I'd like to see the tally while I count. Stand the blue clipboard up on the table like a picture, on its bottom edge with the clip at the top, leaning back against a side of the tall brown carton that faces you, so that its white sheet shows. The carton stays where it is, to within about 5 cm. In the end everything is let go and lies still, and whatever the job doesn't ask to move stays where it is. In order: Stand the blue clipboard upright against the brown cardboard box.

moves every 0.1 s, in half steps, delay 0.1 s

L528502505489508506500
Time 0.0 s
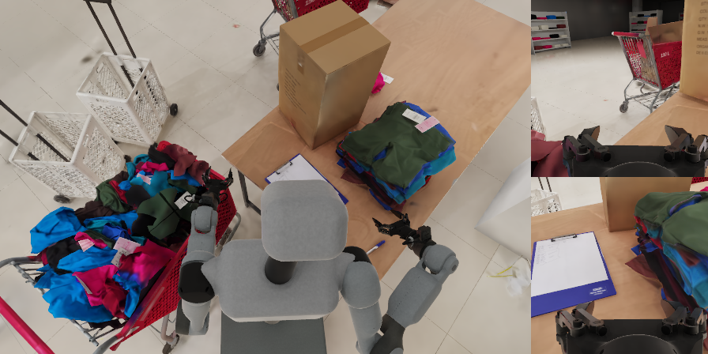C563 R614818366467559574592502540090e582797242 L447817422511528595599501488090e432811265

L558506512477518511500
L574494519477522514500e366474596
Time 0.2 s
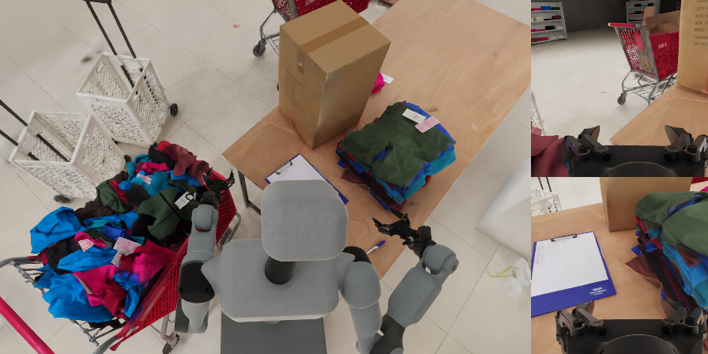C563 R614818366467559574592502540090e582797242 L450819423513535593599503485090e429811268

L571498519477522514500e265412639
L569512515476526519500
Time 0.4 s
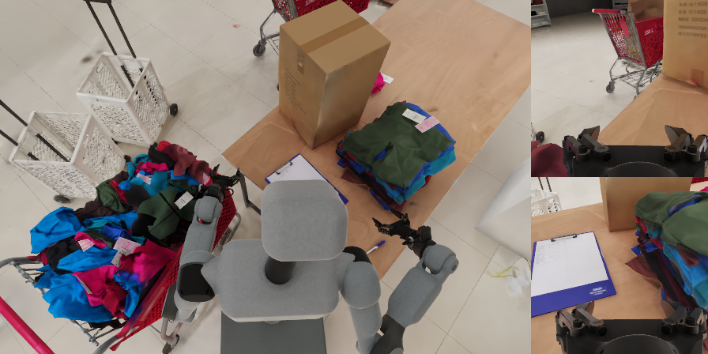C563 R614818366467559574592502540090e582797242 L459818425520545587597504476090e409804283

L571522514472526520500e337356685
L564522515475524520500e402362679
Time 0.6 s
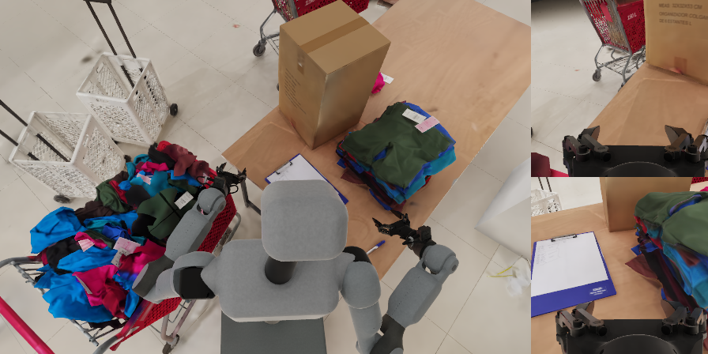C563 R614818366467559574592502540090e582797242 L465820426524553582595506469090e395794296

L565518519476522519500
L564522518476522519500
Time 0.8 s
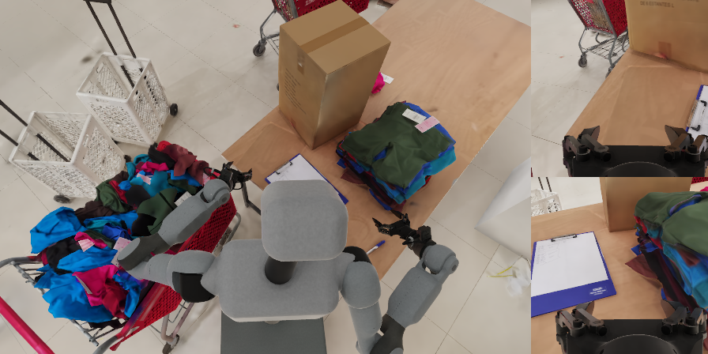C563 R614818366467559574592502540090e582797242 L474823427528564572591508459090e386778317

L561522521477522517500
L533514515486512511500
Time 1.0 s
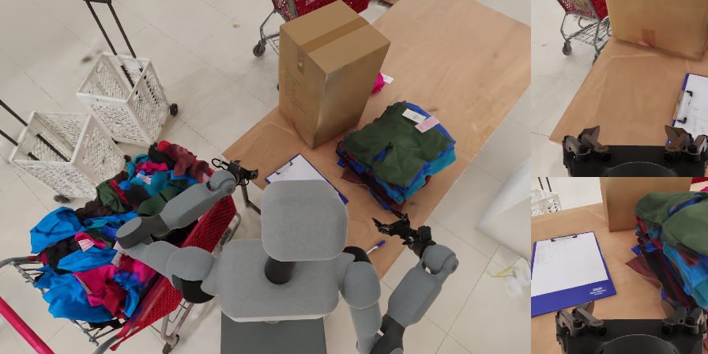C563 R614818366467559574592502540090e582797242 L481826428530571564587508451090e386769330

L531516517486512511500e522422583
L550530512479518513500e542400603
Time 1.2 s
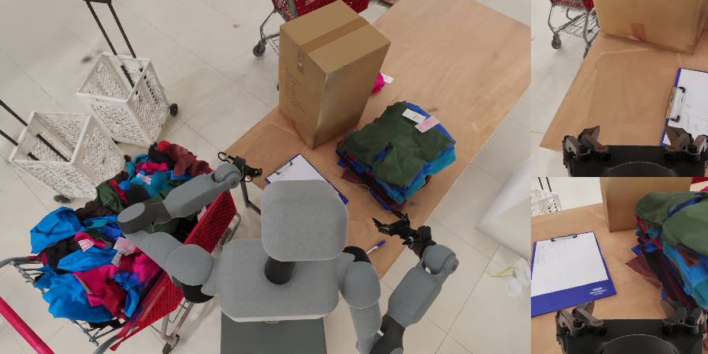C563 R614818366467559574592502540090e582797242 L483827429530574560585508448090e387762338

L537512520489512511500
L527518521489510511500
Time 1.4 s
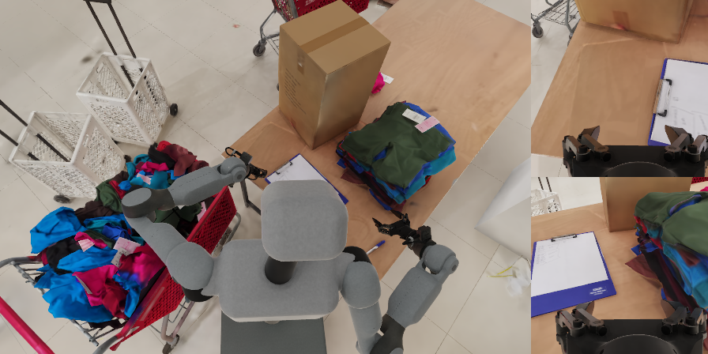C563 R614818366467559574592502540090e582797242 L490828431530579553581508442090e392753348

L544536512479516513500e571414582
L538518515485514510500e563418570
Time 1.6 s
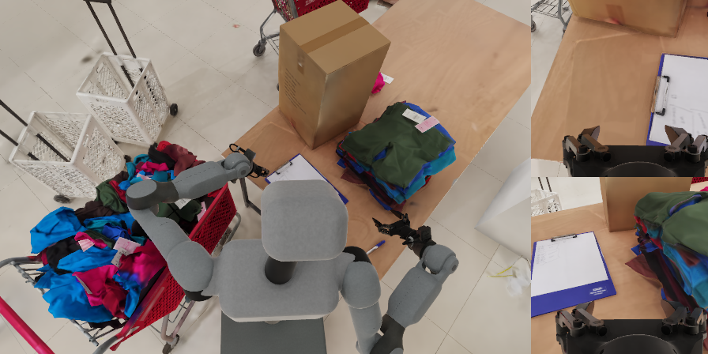C563 R614818366467559574592502540090e582797242 L496833430531585543577505436090e398746355

L523516525489510511500
L527530515485510510500
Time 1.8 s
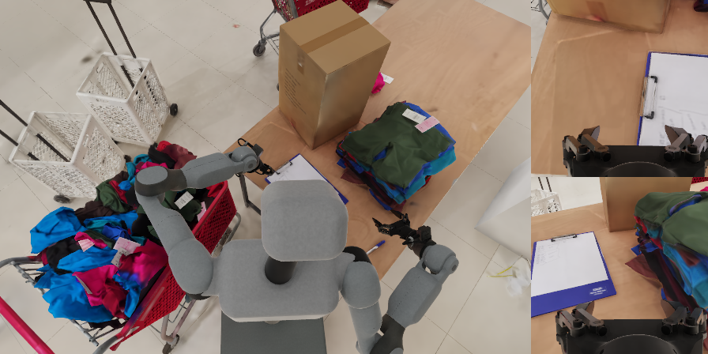C563 R614818366467559574592502540090e582797242 L498834432529587539574505433090e405739362

L540526514485512510500e589438552
L511512517493506507500e558444532
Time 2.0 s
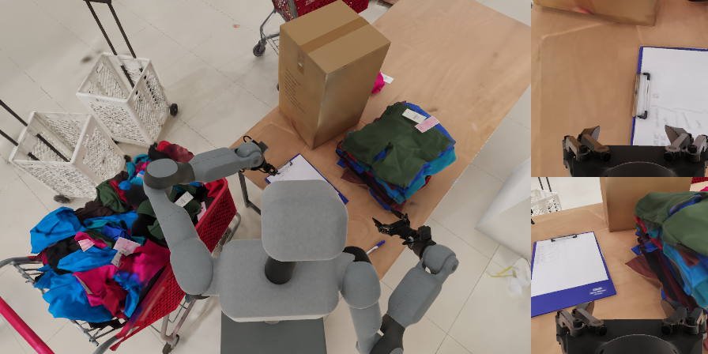C563 R614818366467559574592502540090e582797242 L503837432529590533571503430090e411735365

L504508518496504507500
L510516510493506507500
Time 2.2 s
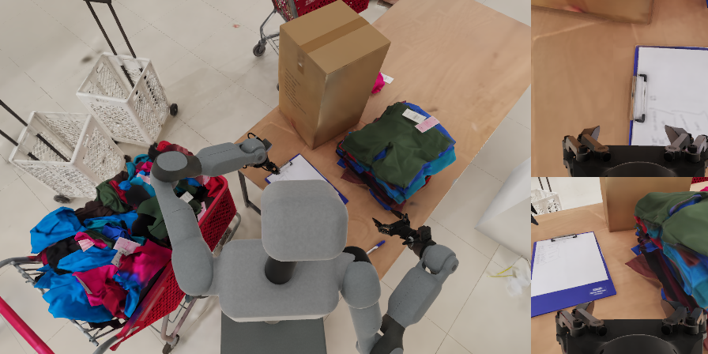C563 R614818366467559574592502540090e582797242 L504838433528591530570503428090e417731368

L521514507493506504500
L510510510496504504500e550470515
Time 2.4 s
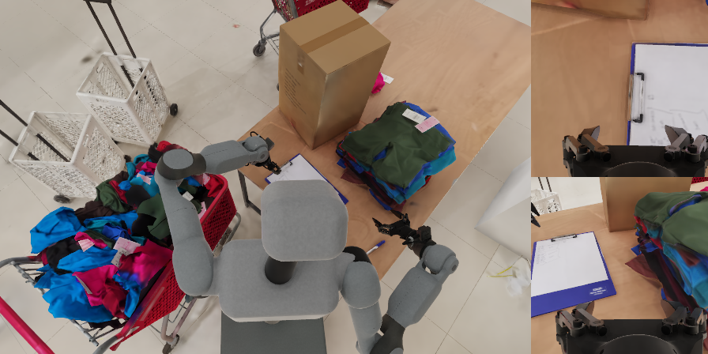C563 R614818366467559574592502540090e582797242 L506839433527592527568502427090e421729370

L504508510496502504500e545466514
L507506510497504506500
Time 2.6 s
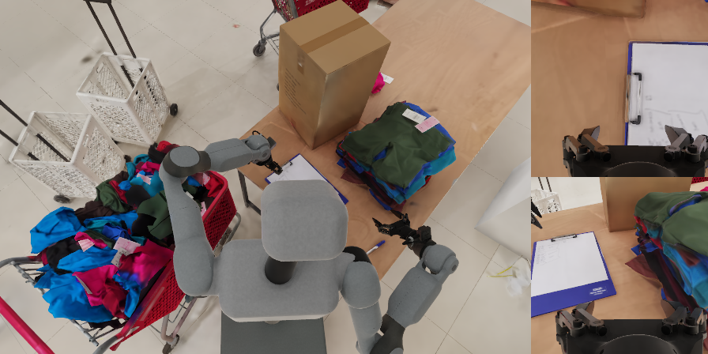C563 R614818366467559574592502540090e582797242 L508841434526593524567501425090e427726372

L509508508496504504500
L509508506497504503500
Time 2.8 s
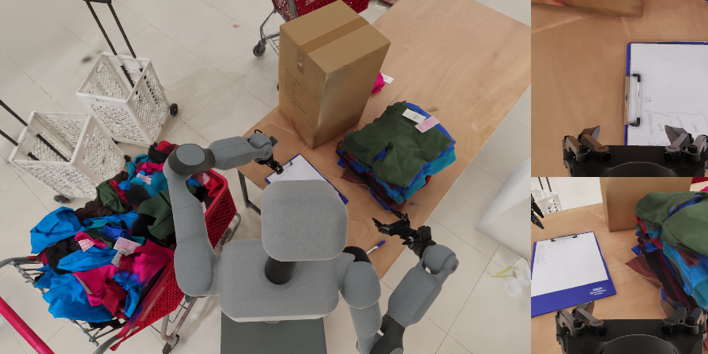C563 R614818366467559574592502540090e582797242 L509841434525594522565500424090e430725372

L506508506497502503500e541476507
L501508501e534474505
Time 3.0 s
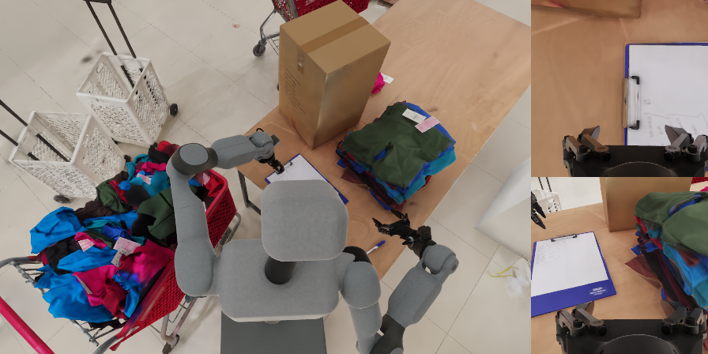C563 R614818366467559574592502540090e582797242 L510843434525595520565499424090e433724373

L497498509
L494498506
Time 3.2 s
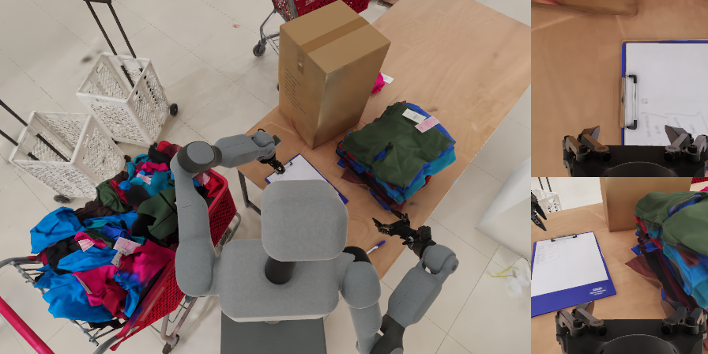C563 R614818366467559574592502540090e582797242 L510842435524595521564500424090e435723373

hold
hold
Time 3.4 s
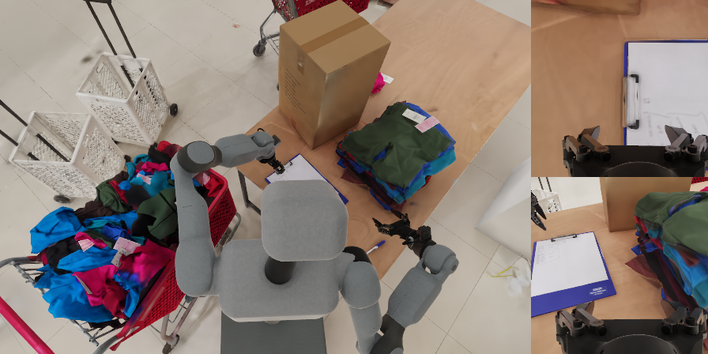C563 R614818366467559574592502540090e582797242 L510842435524595521565500424090e435722373

L517518517500500500460
L534536531500500500460
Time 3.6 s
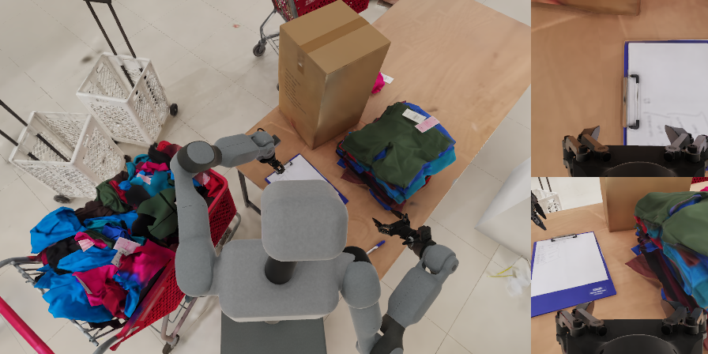C563 R614818366467559574592502540090e582797242 L510843436524595521565500424084e437723374

L537554531500500500470
L528560531500500500489
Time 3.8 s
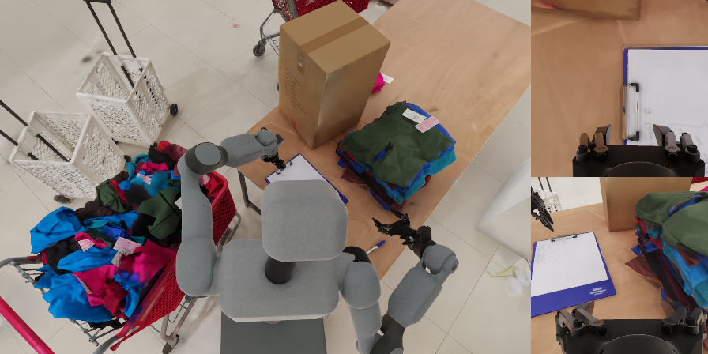C563 R614818366467559574592502540090e582797242 L516848439525595520564500423051e443729374

L516550524
L509538514
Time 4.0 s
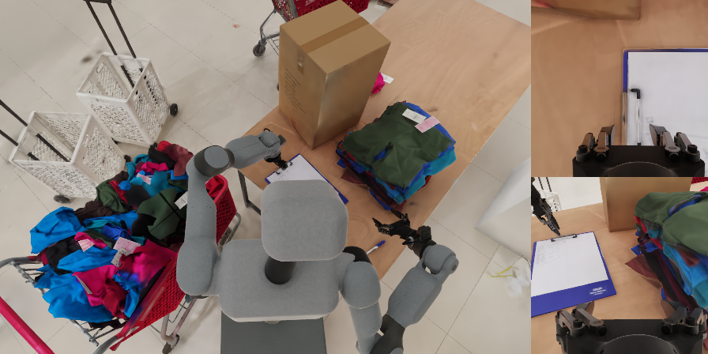C563 R614818366467559574592502540090e582797242 L518853441525595520564500423049e447733375

L503524508
L501520504
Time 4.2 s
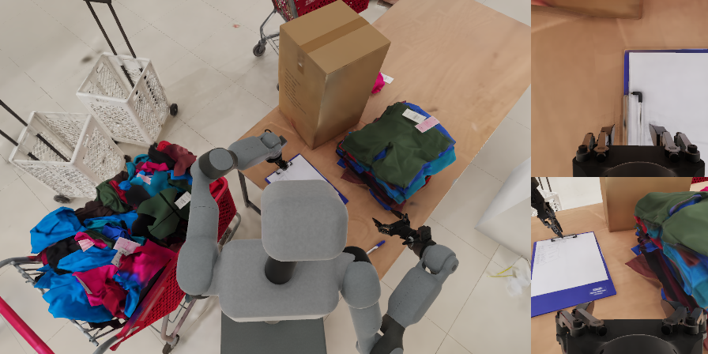C563 R614818366467559574592502540090e582797242 L518855442525595521564500424049e449735374

L504514501
L506514500
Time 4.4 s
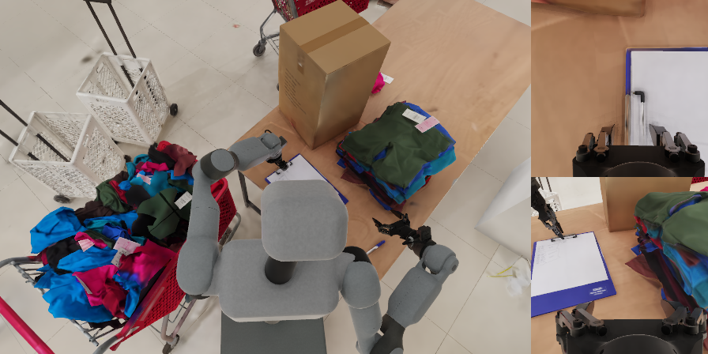C563 R614818366467559574592502540090e582797242 L518857443524595521565500424049e450737374

L506508500500500500460
L504504496500500500460
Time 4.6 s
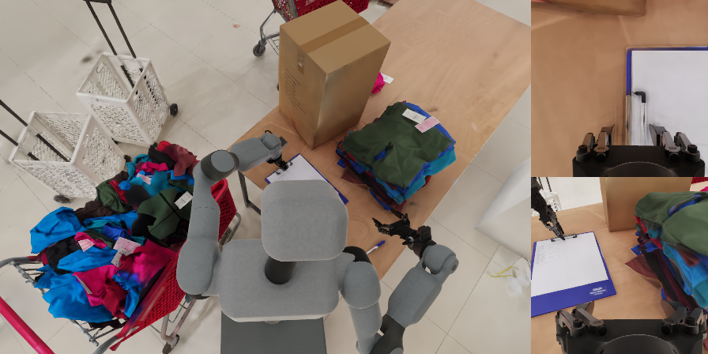C563 R614818366467559574592502540090e582797242 L518858443525595521565500424038e450738374

L501504496500500500463
L500502497499500501474
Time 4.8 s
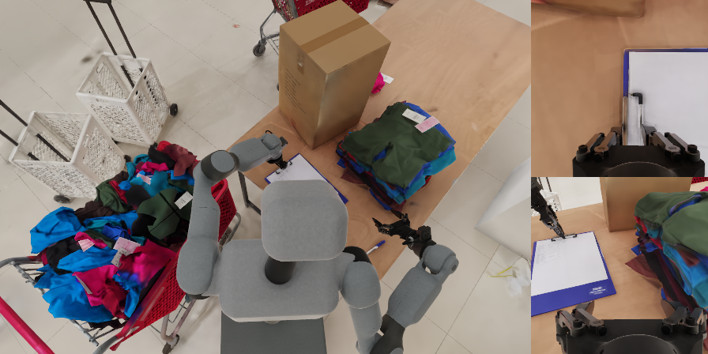C563 R614818366467559574592502540090e582797242 L519858443525595521565500424027e450739374

L500502497499500501474
L500504497500500500474
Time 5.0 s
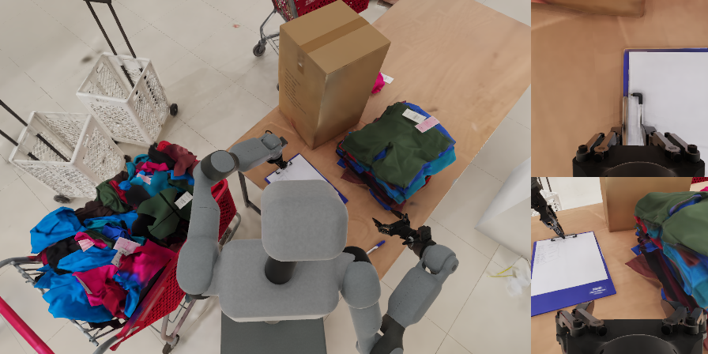C563 R614818366467559574592502540090e582797242 L518858443525595521565500424027e450739374

L480472503507498507490
L459440510513496513490
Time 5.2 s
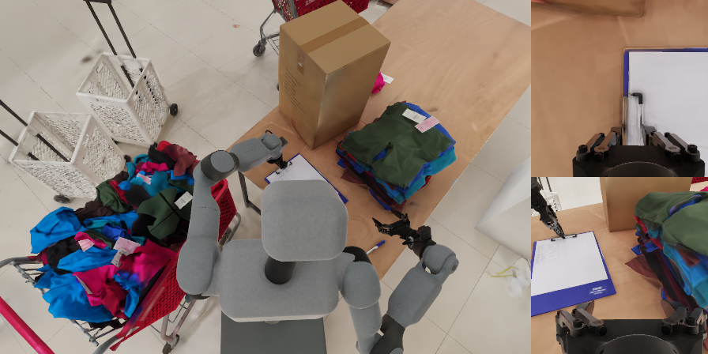C563 R614818366467559574592502540090e582797242 L517857442523595523565502424027e448736374

L472446512511498508490
L497474506
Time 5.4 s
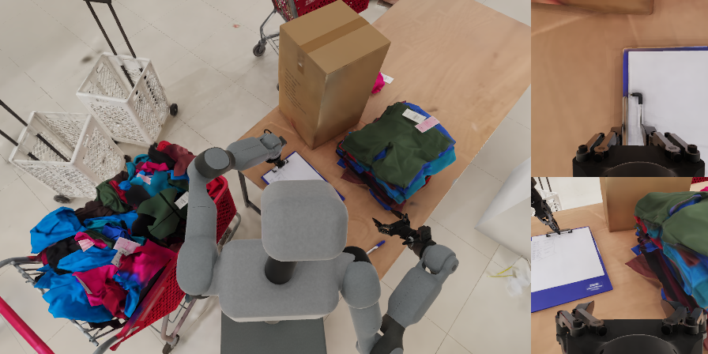C563 R614818366467559574592502540090e582797242 L513852444518595527566508425027e446734374

L511498494
L507496499
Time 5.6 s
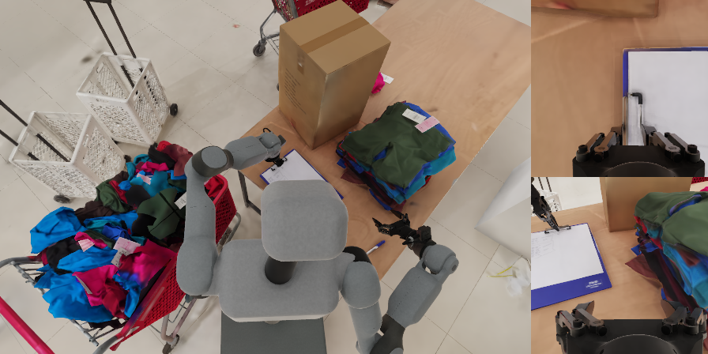C563 R614818366467559574592502540090e582797242 L512851444518594528566509425027e444732374

L506496500
L506496500
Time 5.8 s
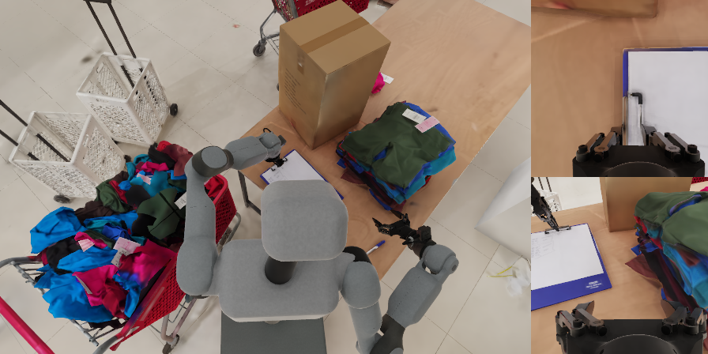C563 R614818366467559574592502540090e582797242 L513851444518594527566509425027e444732374

L504496501
L503498503
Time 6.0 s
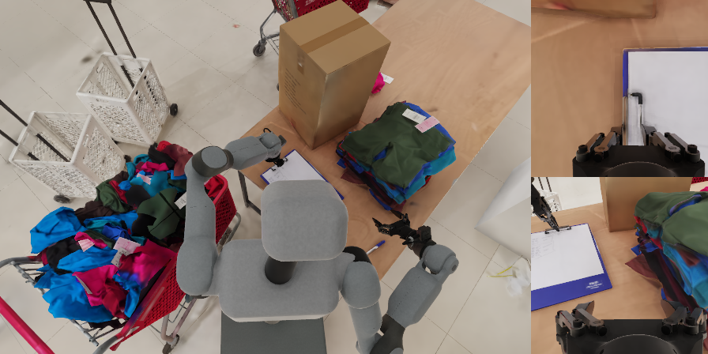C563 R614818366467559574592502540090e582797242 L513851444519594527566509425027e444732374

hold
hold
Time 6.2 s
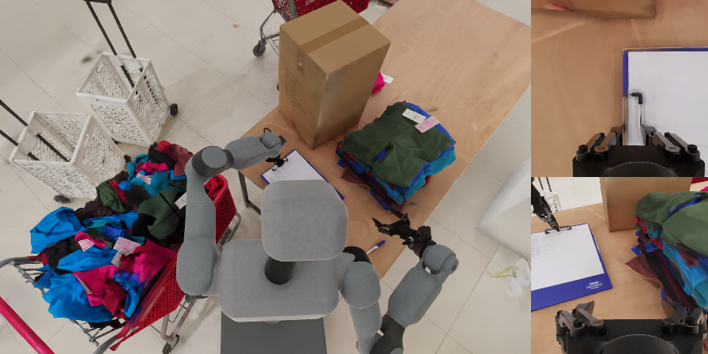C563 R614818366467559574592502540090e582797242 L513850444519594527566509425027e444732374

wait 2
L479484519503500503490
L459470536507500507490
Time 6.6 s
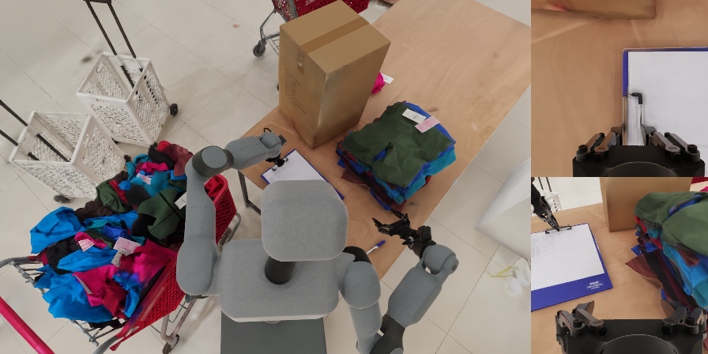C563 R614818366467559574592502540090e582797242 L513850444519594527565509425027e444731374

L441462548510498510490
L456478530507498507490
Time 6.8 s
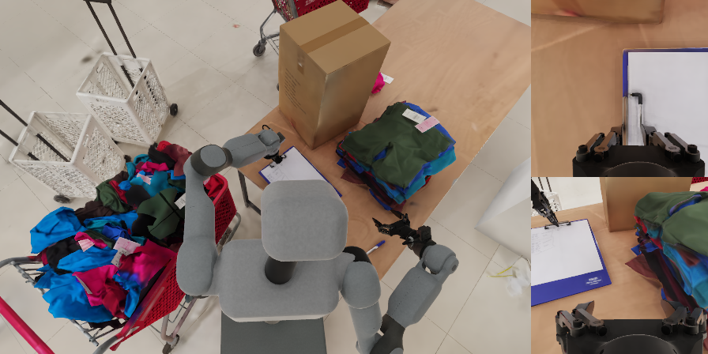C563 R614818366467559574592502540090e582797242 L510847448517594530565512425027e443730374

L452470540507500510490
L440454556511502514490e506458500
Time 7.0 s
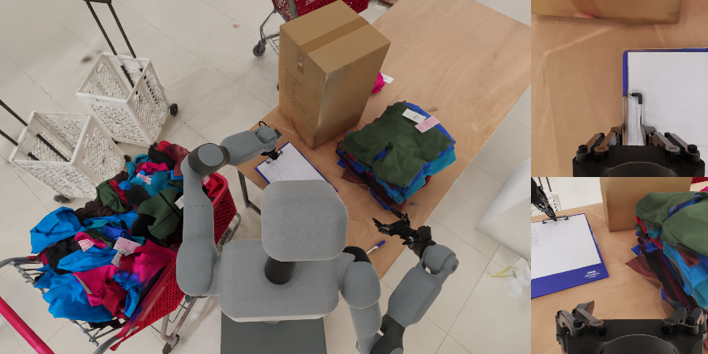C563 R614818366467559574592502540090e582797242 L505844452515593532565516426027e442726374

L428434581517502517490e507450499
L433430585520504517490
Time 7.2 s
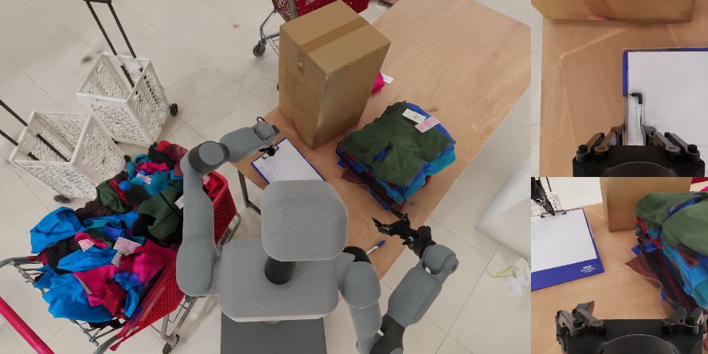C563 R614818366467559574592502540090e582797242 L500839458511593536564521426027e443724374

L445430584520506517490
L452426582521510518490
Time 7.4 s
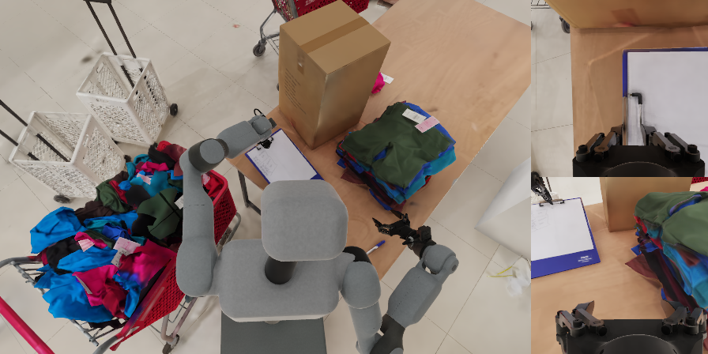C563 R614818366467559574592502540090e582797242 L493831468506590544560532427027e444719374

L462418584524512518490
L468416584526514520490
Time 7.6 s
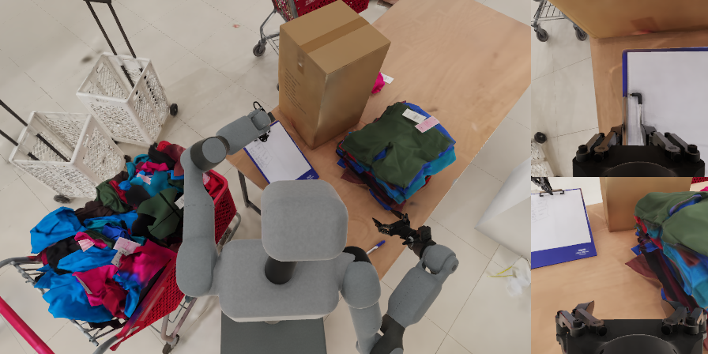C563 R614818366467559574592502540090e582797242 L490823476503586551554541427027e446716374

L482418575527518518490
L489418568527522518490
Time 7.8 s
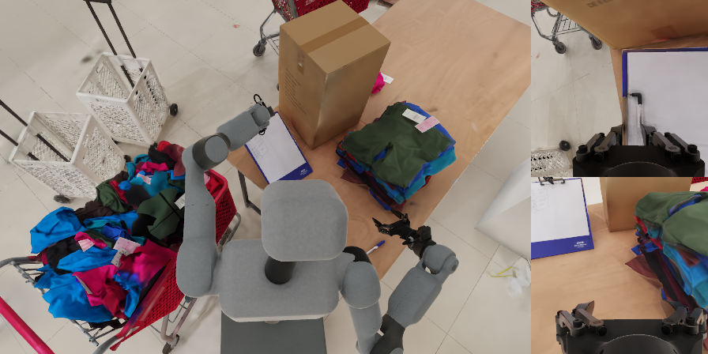C563 R614818366467559574592502540090e582797242 L489817482501583556549549427027e447714374

L495426554526524517490
L502432544527524515490e483480494
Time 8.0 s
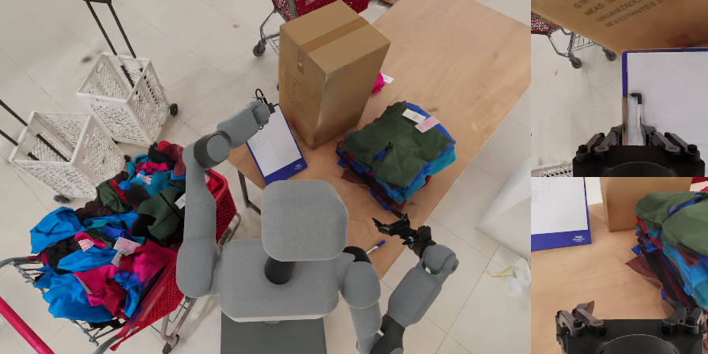C563 R614818366467559574592502540090e582797242 L489809488502577564540558429027e448711373

L507440530526526514490e469482495
L510446518523526508490
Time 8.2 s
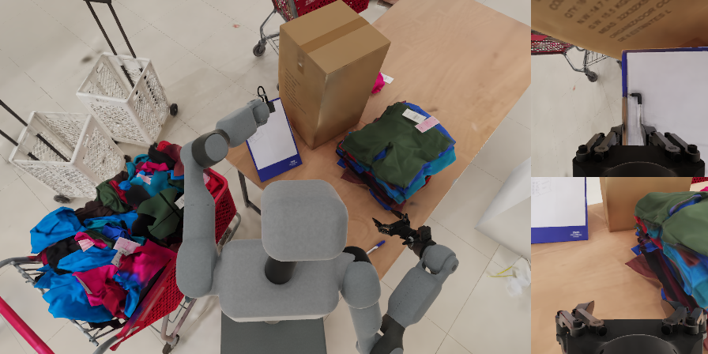C563 R614818366467559574592502540090e582797242 L490801493505569572527569432027e445708372

L511450508521528507490
L509454503523530508490
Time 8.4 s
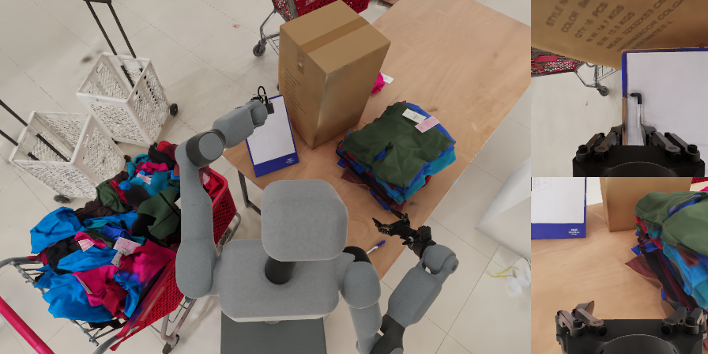C563 R614818366467559574592502540090e582797242 L492795495512563577519574436027e442706372

L507462496521530507490e443490489
L508466491520530506490e438498489
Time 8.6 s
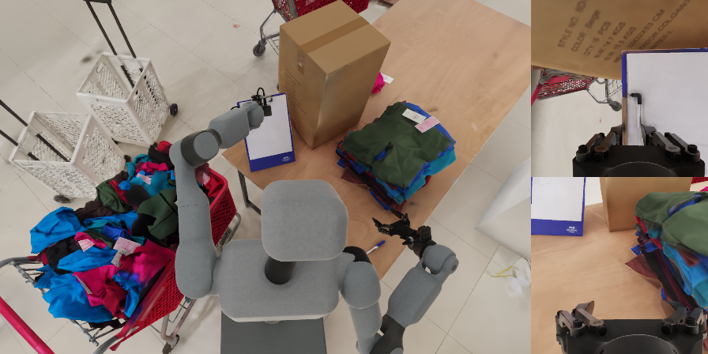C563 R614818366467559574592502540090e582797242 L493791495519557580509580441027e437704370

L515470487518530501490
L524474484517532500490
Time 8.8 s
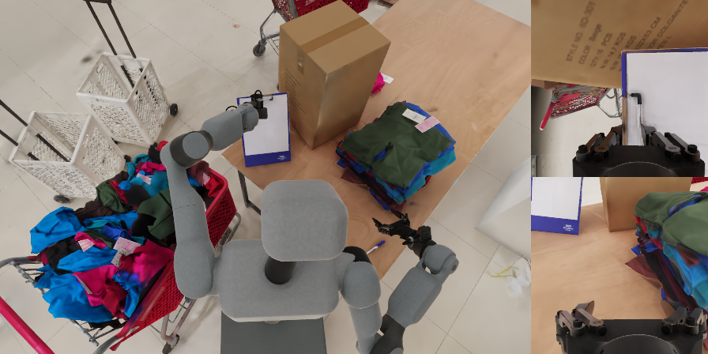C563 R614818366467559574592502540090e582797242 L494788494526553581504583444027e433704370

L524474487517532500490
L517476491517532500490e459516493
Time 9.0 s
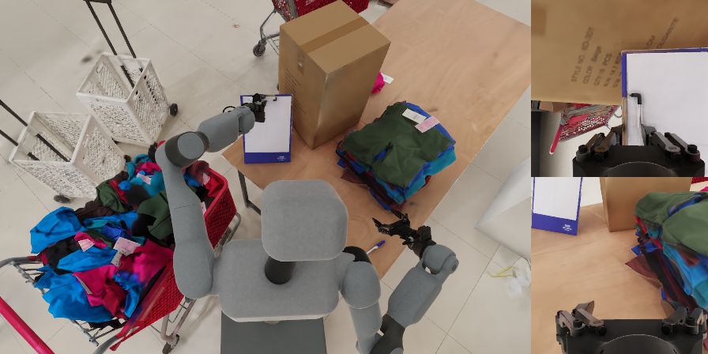C563 R614818366467559574592502540090e582797242 L498785492536548580498586449027e430703369

L525480494516534498490e463528497
L533484498513532496490
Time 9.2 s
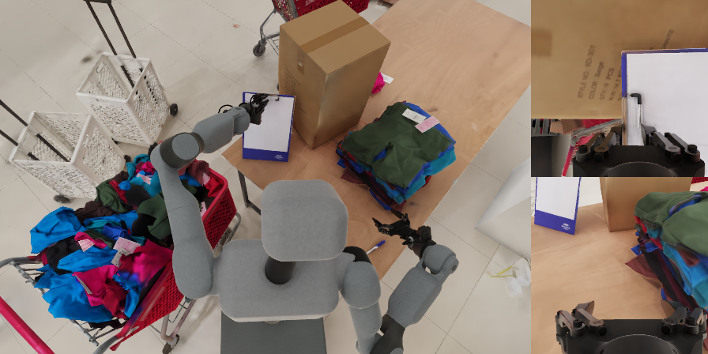C563 R614818366467559574592502540090e582797242 L501783491546543577492589456027e427705368

L542484505513532496490
L544484512513534496490
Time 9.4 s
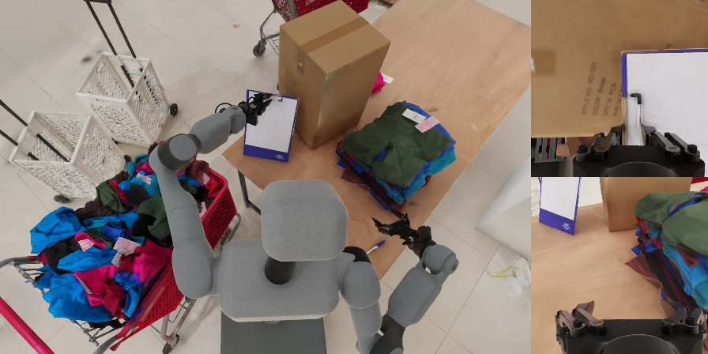C563 R614818366467559574592502540090e582797242 L507781490559538571487592462027e426708369

L543486517513534496490e518556515
L541488521513532496490e527568518
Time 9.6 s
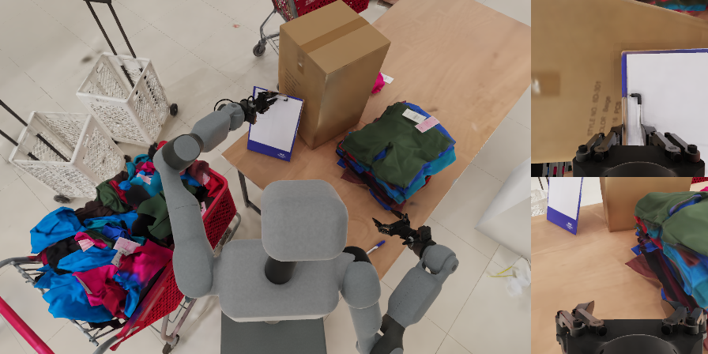C563 R614818366467559574592502540090e582797242 L513780491570535563483593468027e428713371

L550488527508528494490
L557490531507526496490
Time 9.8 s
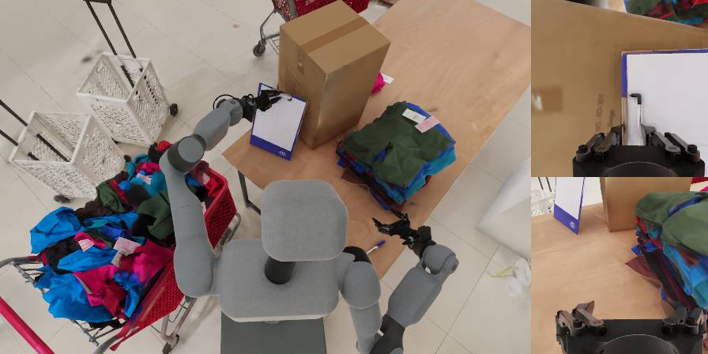C563 R614818366467559574592502540090e582797242 L518779492577532555481594472027e433720373

L538490527506516497490
L519492521507504501490
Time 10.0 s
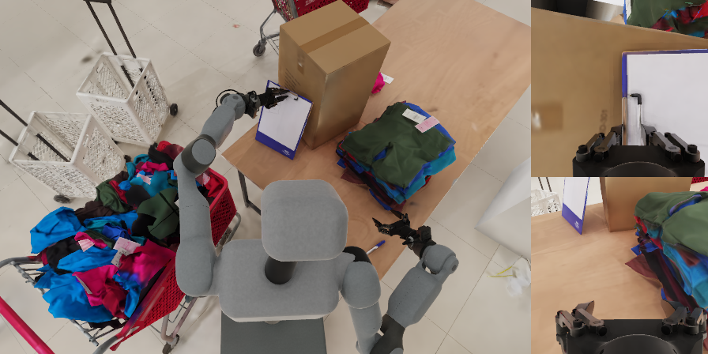C563 R614818366467559574592502540090e582797242 L523779493581530550480595474027e439725374

L523494508507502504490e516524501
L534496500507504504490e517522500
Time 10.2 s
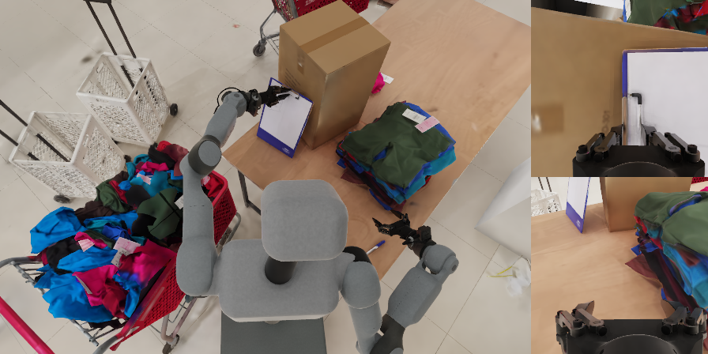C563 R614818366467559574592502540090e582797242 L525779495582531549478595477027e442728374

L535496498504504501490
L525498500
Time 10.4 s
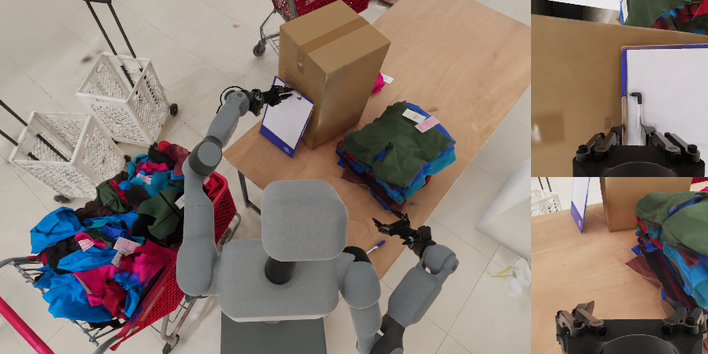C563 R614818366467559574592502540090e582797242 L529778495582531549476595480027e444730375

L523498497503504500490
L518498498
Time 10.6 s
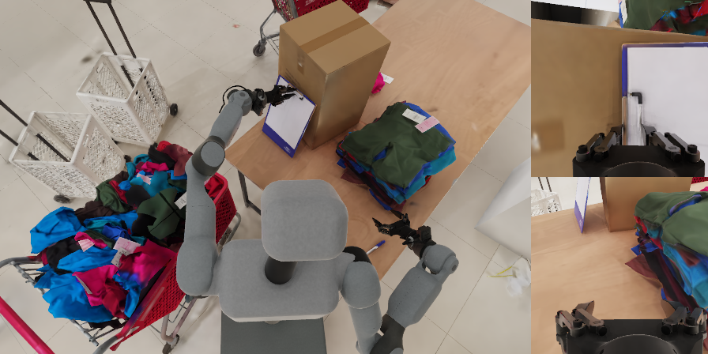C563 R614818366467559574592502540090e582797242 L531778494582531548476595481027e446730375

L520500497503502500490
L518500496
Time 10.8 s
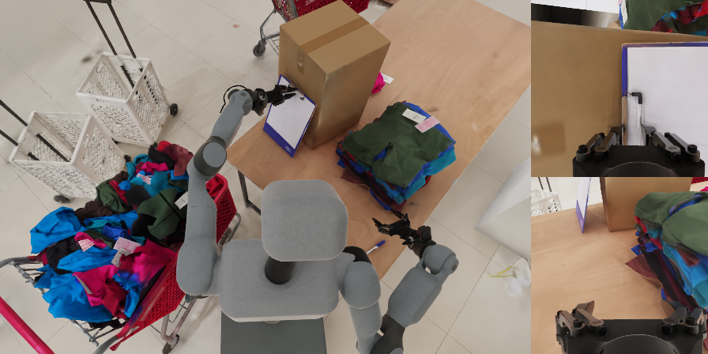C563 R614818366467559574592502540090e582797242 L532778494582531548475595481027e447731375

L517500497501502501490e506514500
L518500498503502503490e508518500
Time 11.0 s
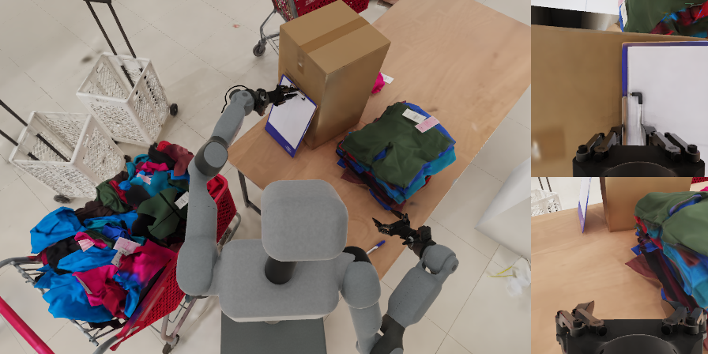C563 R614818366467559574592502540090e582797242 L534778494583531547474595483027e447732375

L518498498
L511500500
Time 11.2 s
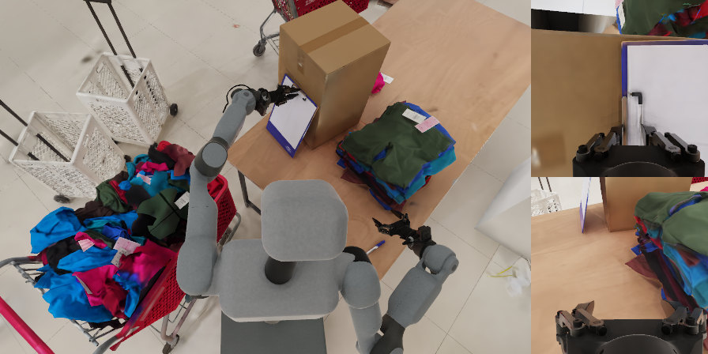C563 R614818366467559574592502540090e582797242 L535778494583531547473595483027e448732375

L508500500
L506500500
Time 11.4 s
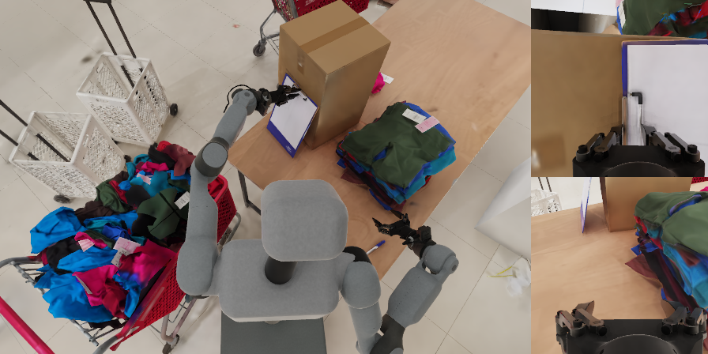C563 R614818366467559574592502540090e582797242 L535778494583531547473595483027e448733375

L504500499
L504500499
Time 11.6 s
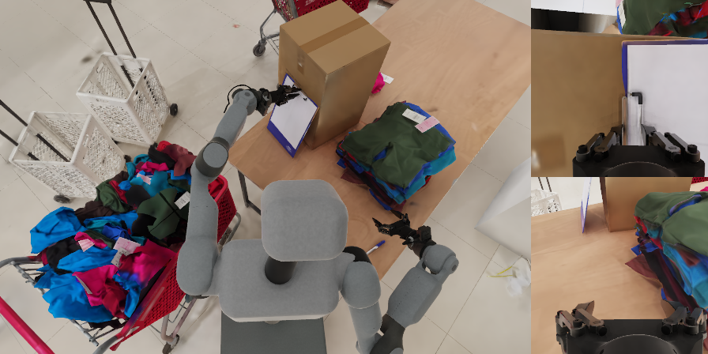C563 R614818366467559574592502540090e582797242 L535778494583531547474595483027e448733375

L504500499
L504500499
L504500499
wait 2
L501500499500502500516
L501500499500502500516
L500500500500500500515
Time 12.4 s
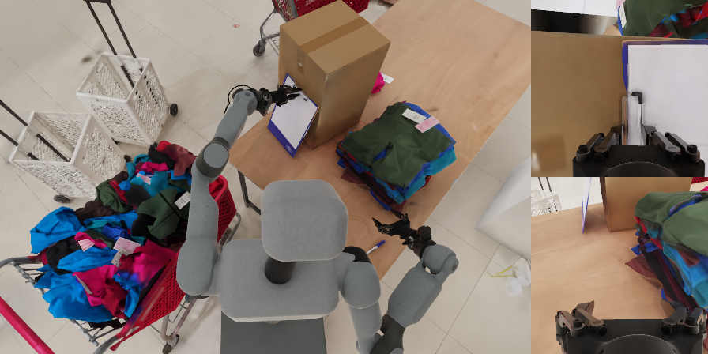C563 R614818366467559574592502540090e582797242 L537778493583530546474595484038e449733375

L494504503501500501505
L494502503
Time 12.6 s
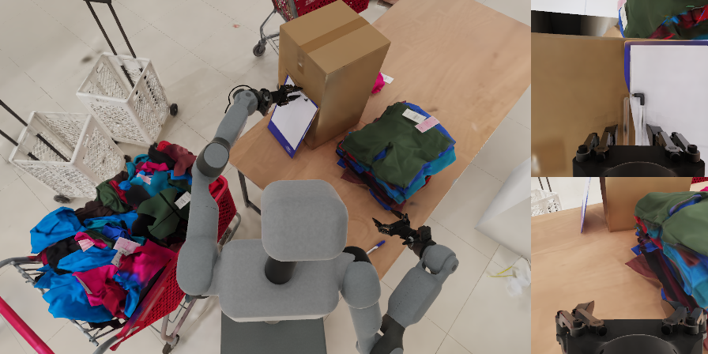C563 R614818366467559574592502540090e582797242 L537778493583530546474595484042e449733375

L494502503
L497502500
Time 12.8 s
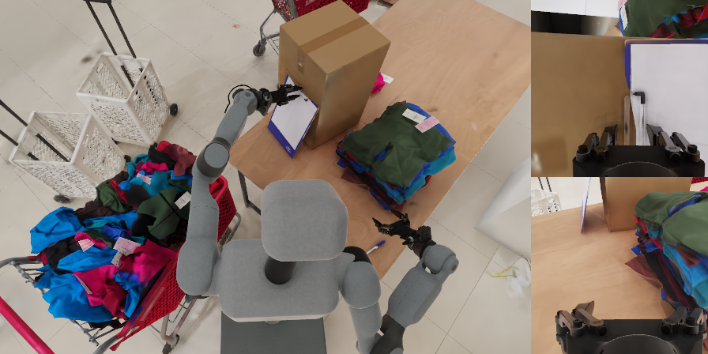C563 R614818366467559574592502540090e582797242 L536777494583530546474595484042e449733375

hold
L477496489499496501500
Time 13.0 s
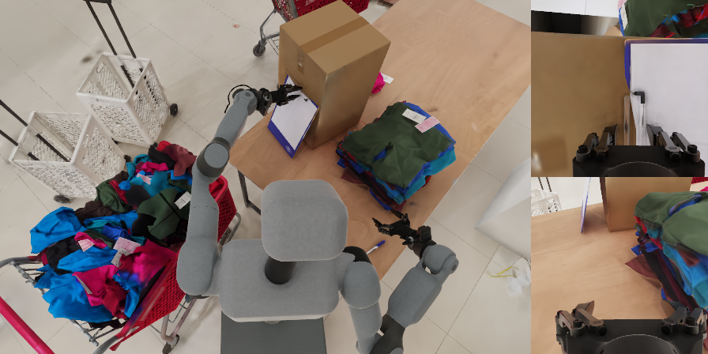C563 R614818366467559574592502540090e582797242 L536778494583530546474595484042e448733375

L457486480500492500500
L445458468497488503530
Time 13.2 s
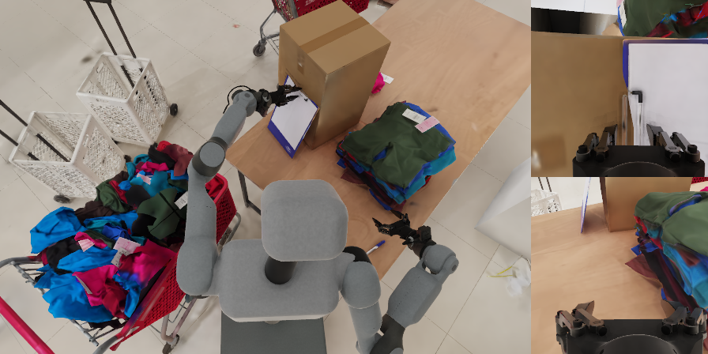C563 R614818366467559574592502540090e582797242 L533777493582531549474595483042e443730374

L452442455493486507530
L470408456493484507538e406426470
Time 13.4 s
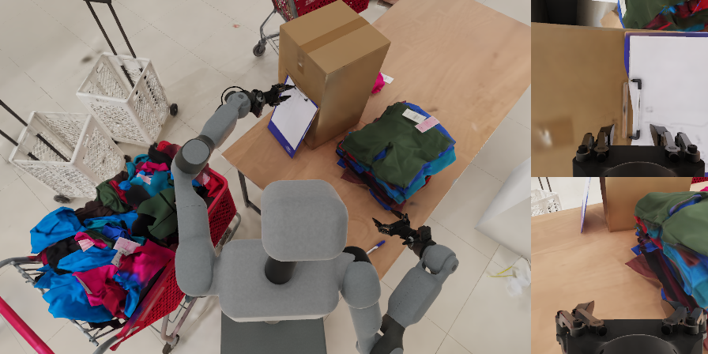C563 R614818366467559574592502540090e582797242 L525773491578533554473594480059e432723373

L479394465494480506523e429436469
L501426476497490500513
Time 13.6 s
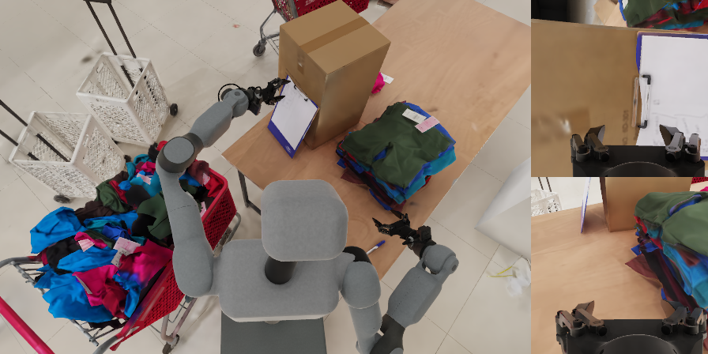C563 R614818366467559574592502540090e582797242 L520762488570538560472593474087e422714369

L511470483
L503508494
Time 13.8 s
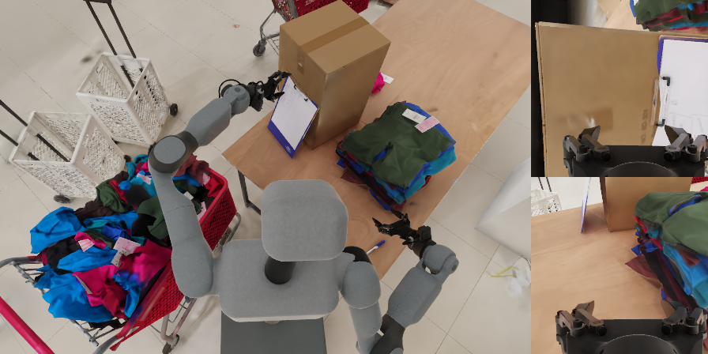C563 R614818366467559574592502540090e582797242 L521757487571537560473593475089e420712368

L500506497
L499504499
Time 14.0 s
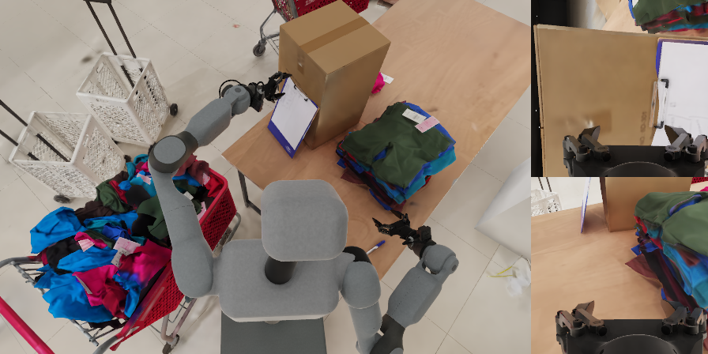C563 R614818366467559574592502540090e582797242 L521758486571537560473593475089e420712368

hold
hold
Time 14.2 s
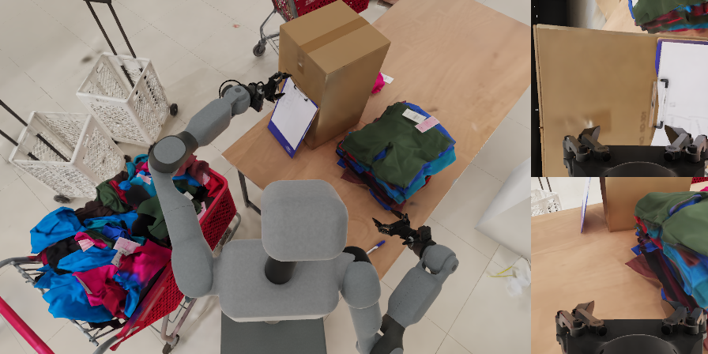C563 R614818366467559574592502540090e582797242 L521758486571537560473593474089e420712368

hold
hold
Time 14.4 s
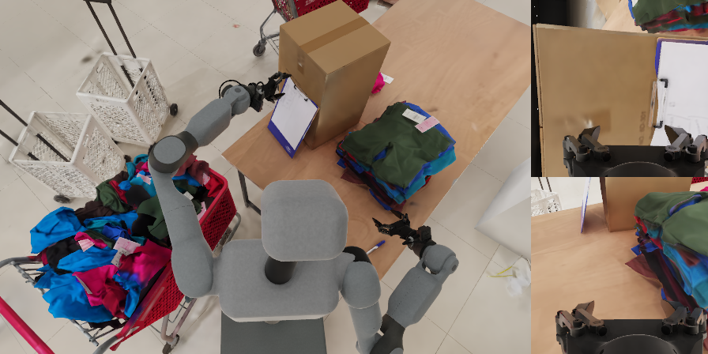C563 R614818366467559574592502540090e582797242 L521758486571537560473593474089e420712368

hold
hold
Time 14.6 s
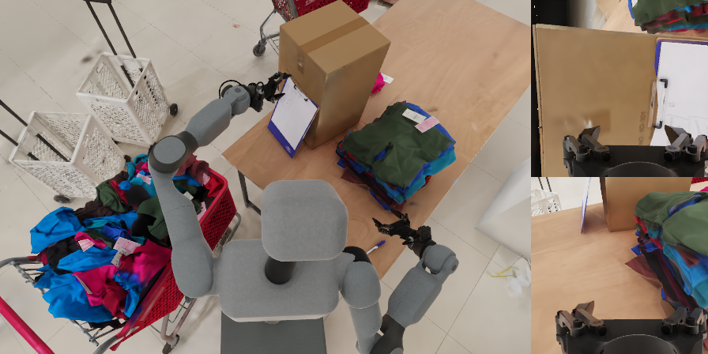C563 R614818366467559574592502540090e582797242 L521758486571537560473593474089e420712368

hold
hold
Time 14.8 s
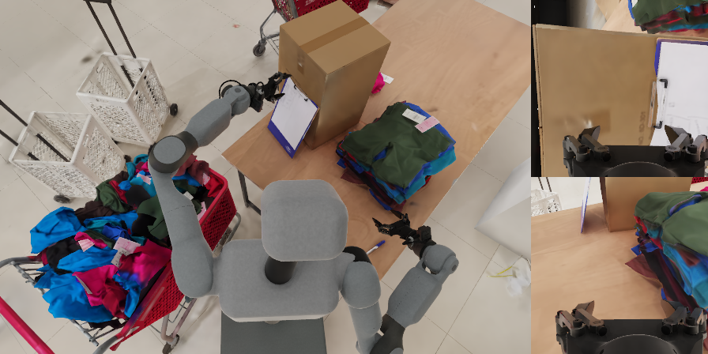C563 R614818366467559574592502540090e582797242 L521758486571537560473593474089e420712368

hold
hold
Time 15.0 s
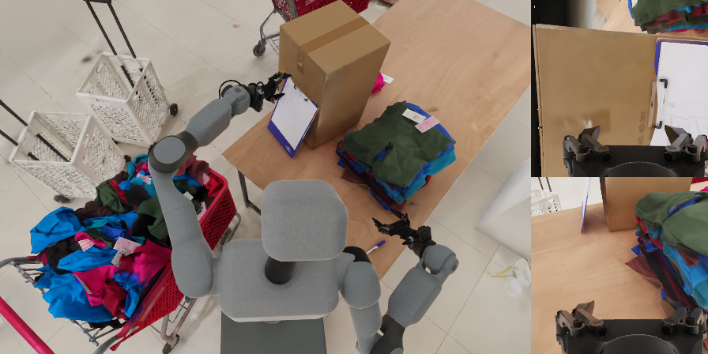C563 R614818366467559574592502540090e582797242 L521758486571537560473593474089e420712368

hold
hold
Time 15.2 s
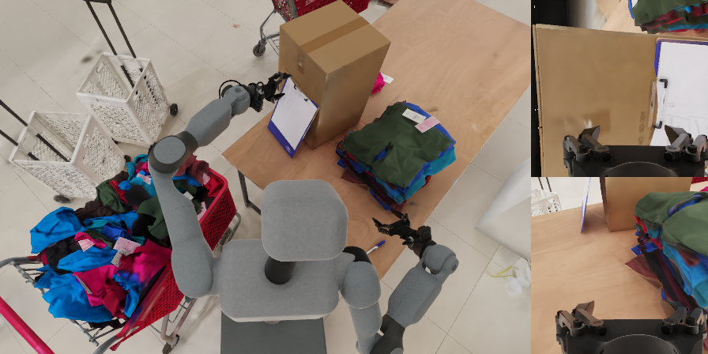C563 R614818366467559574592502540090e582797242 L521758486571537560473593474089e420712368

done
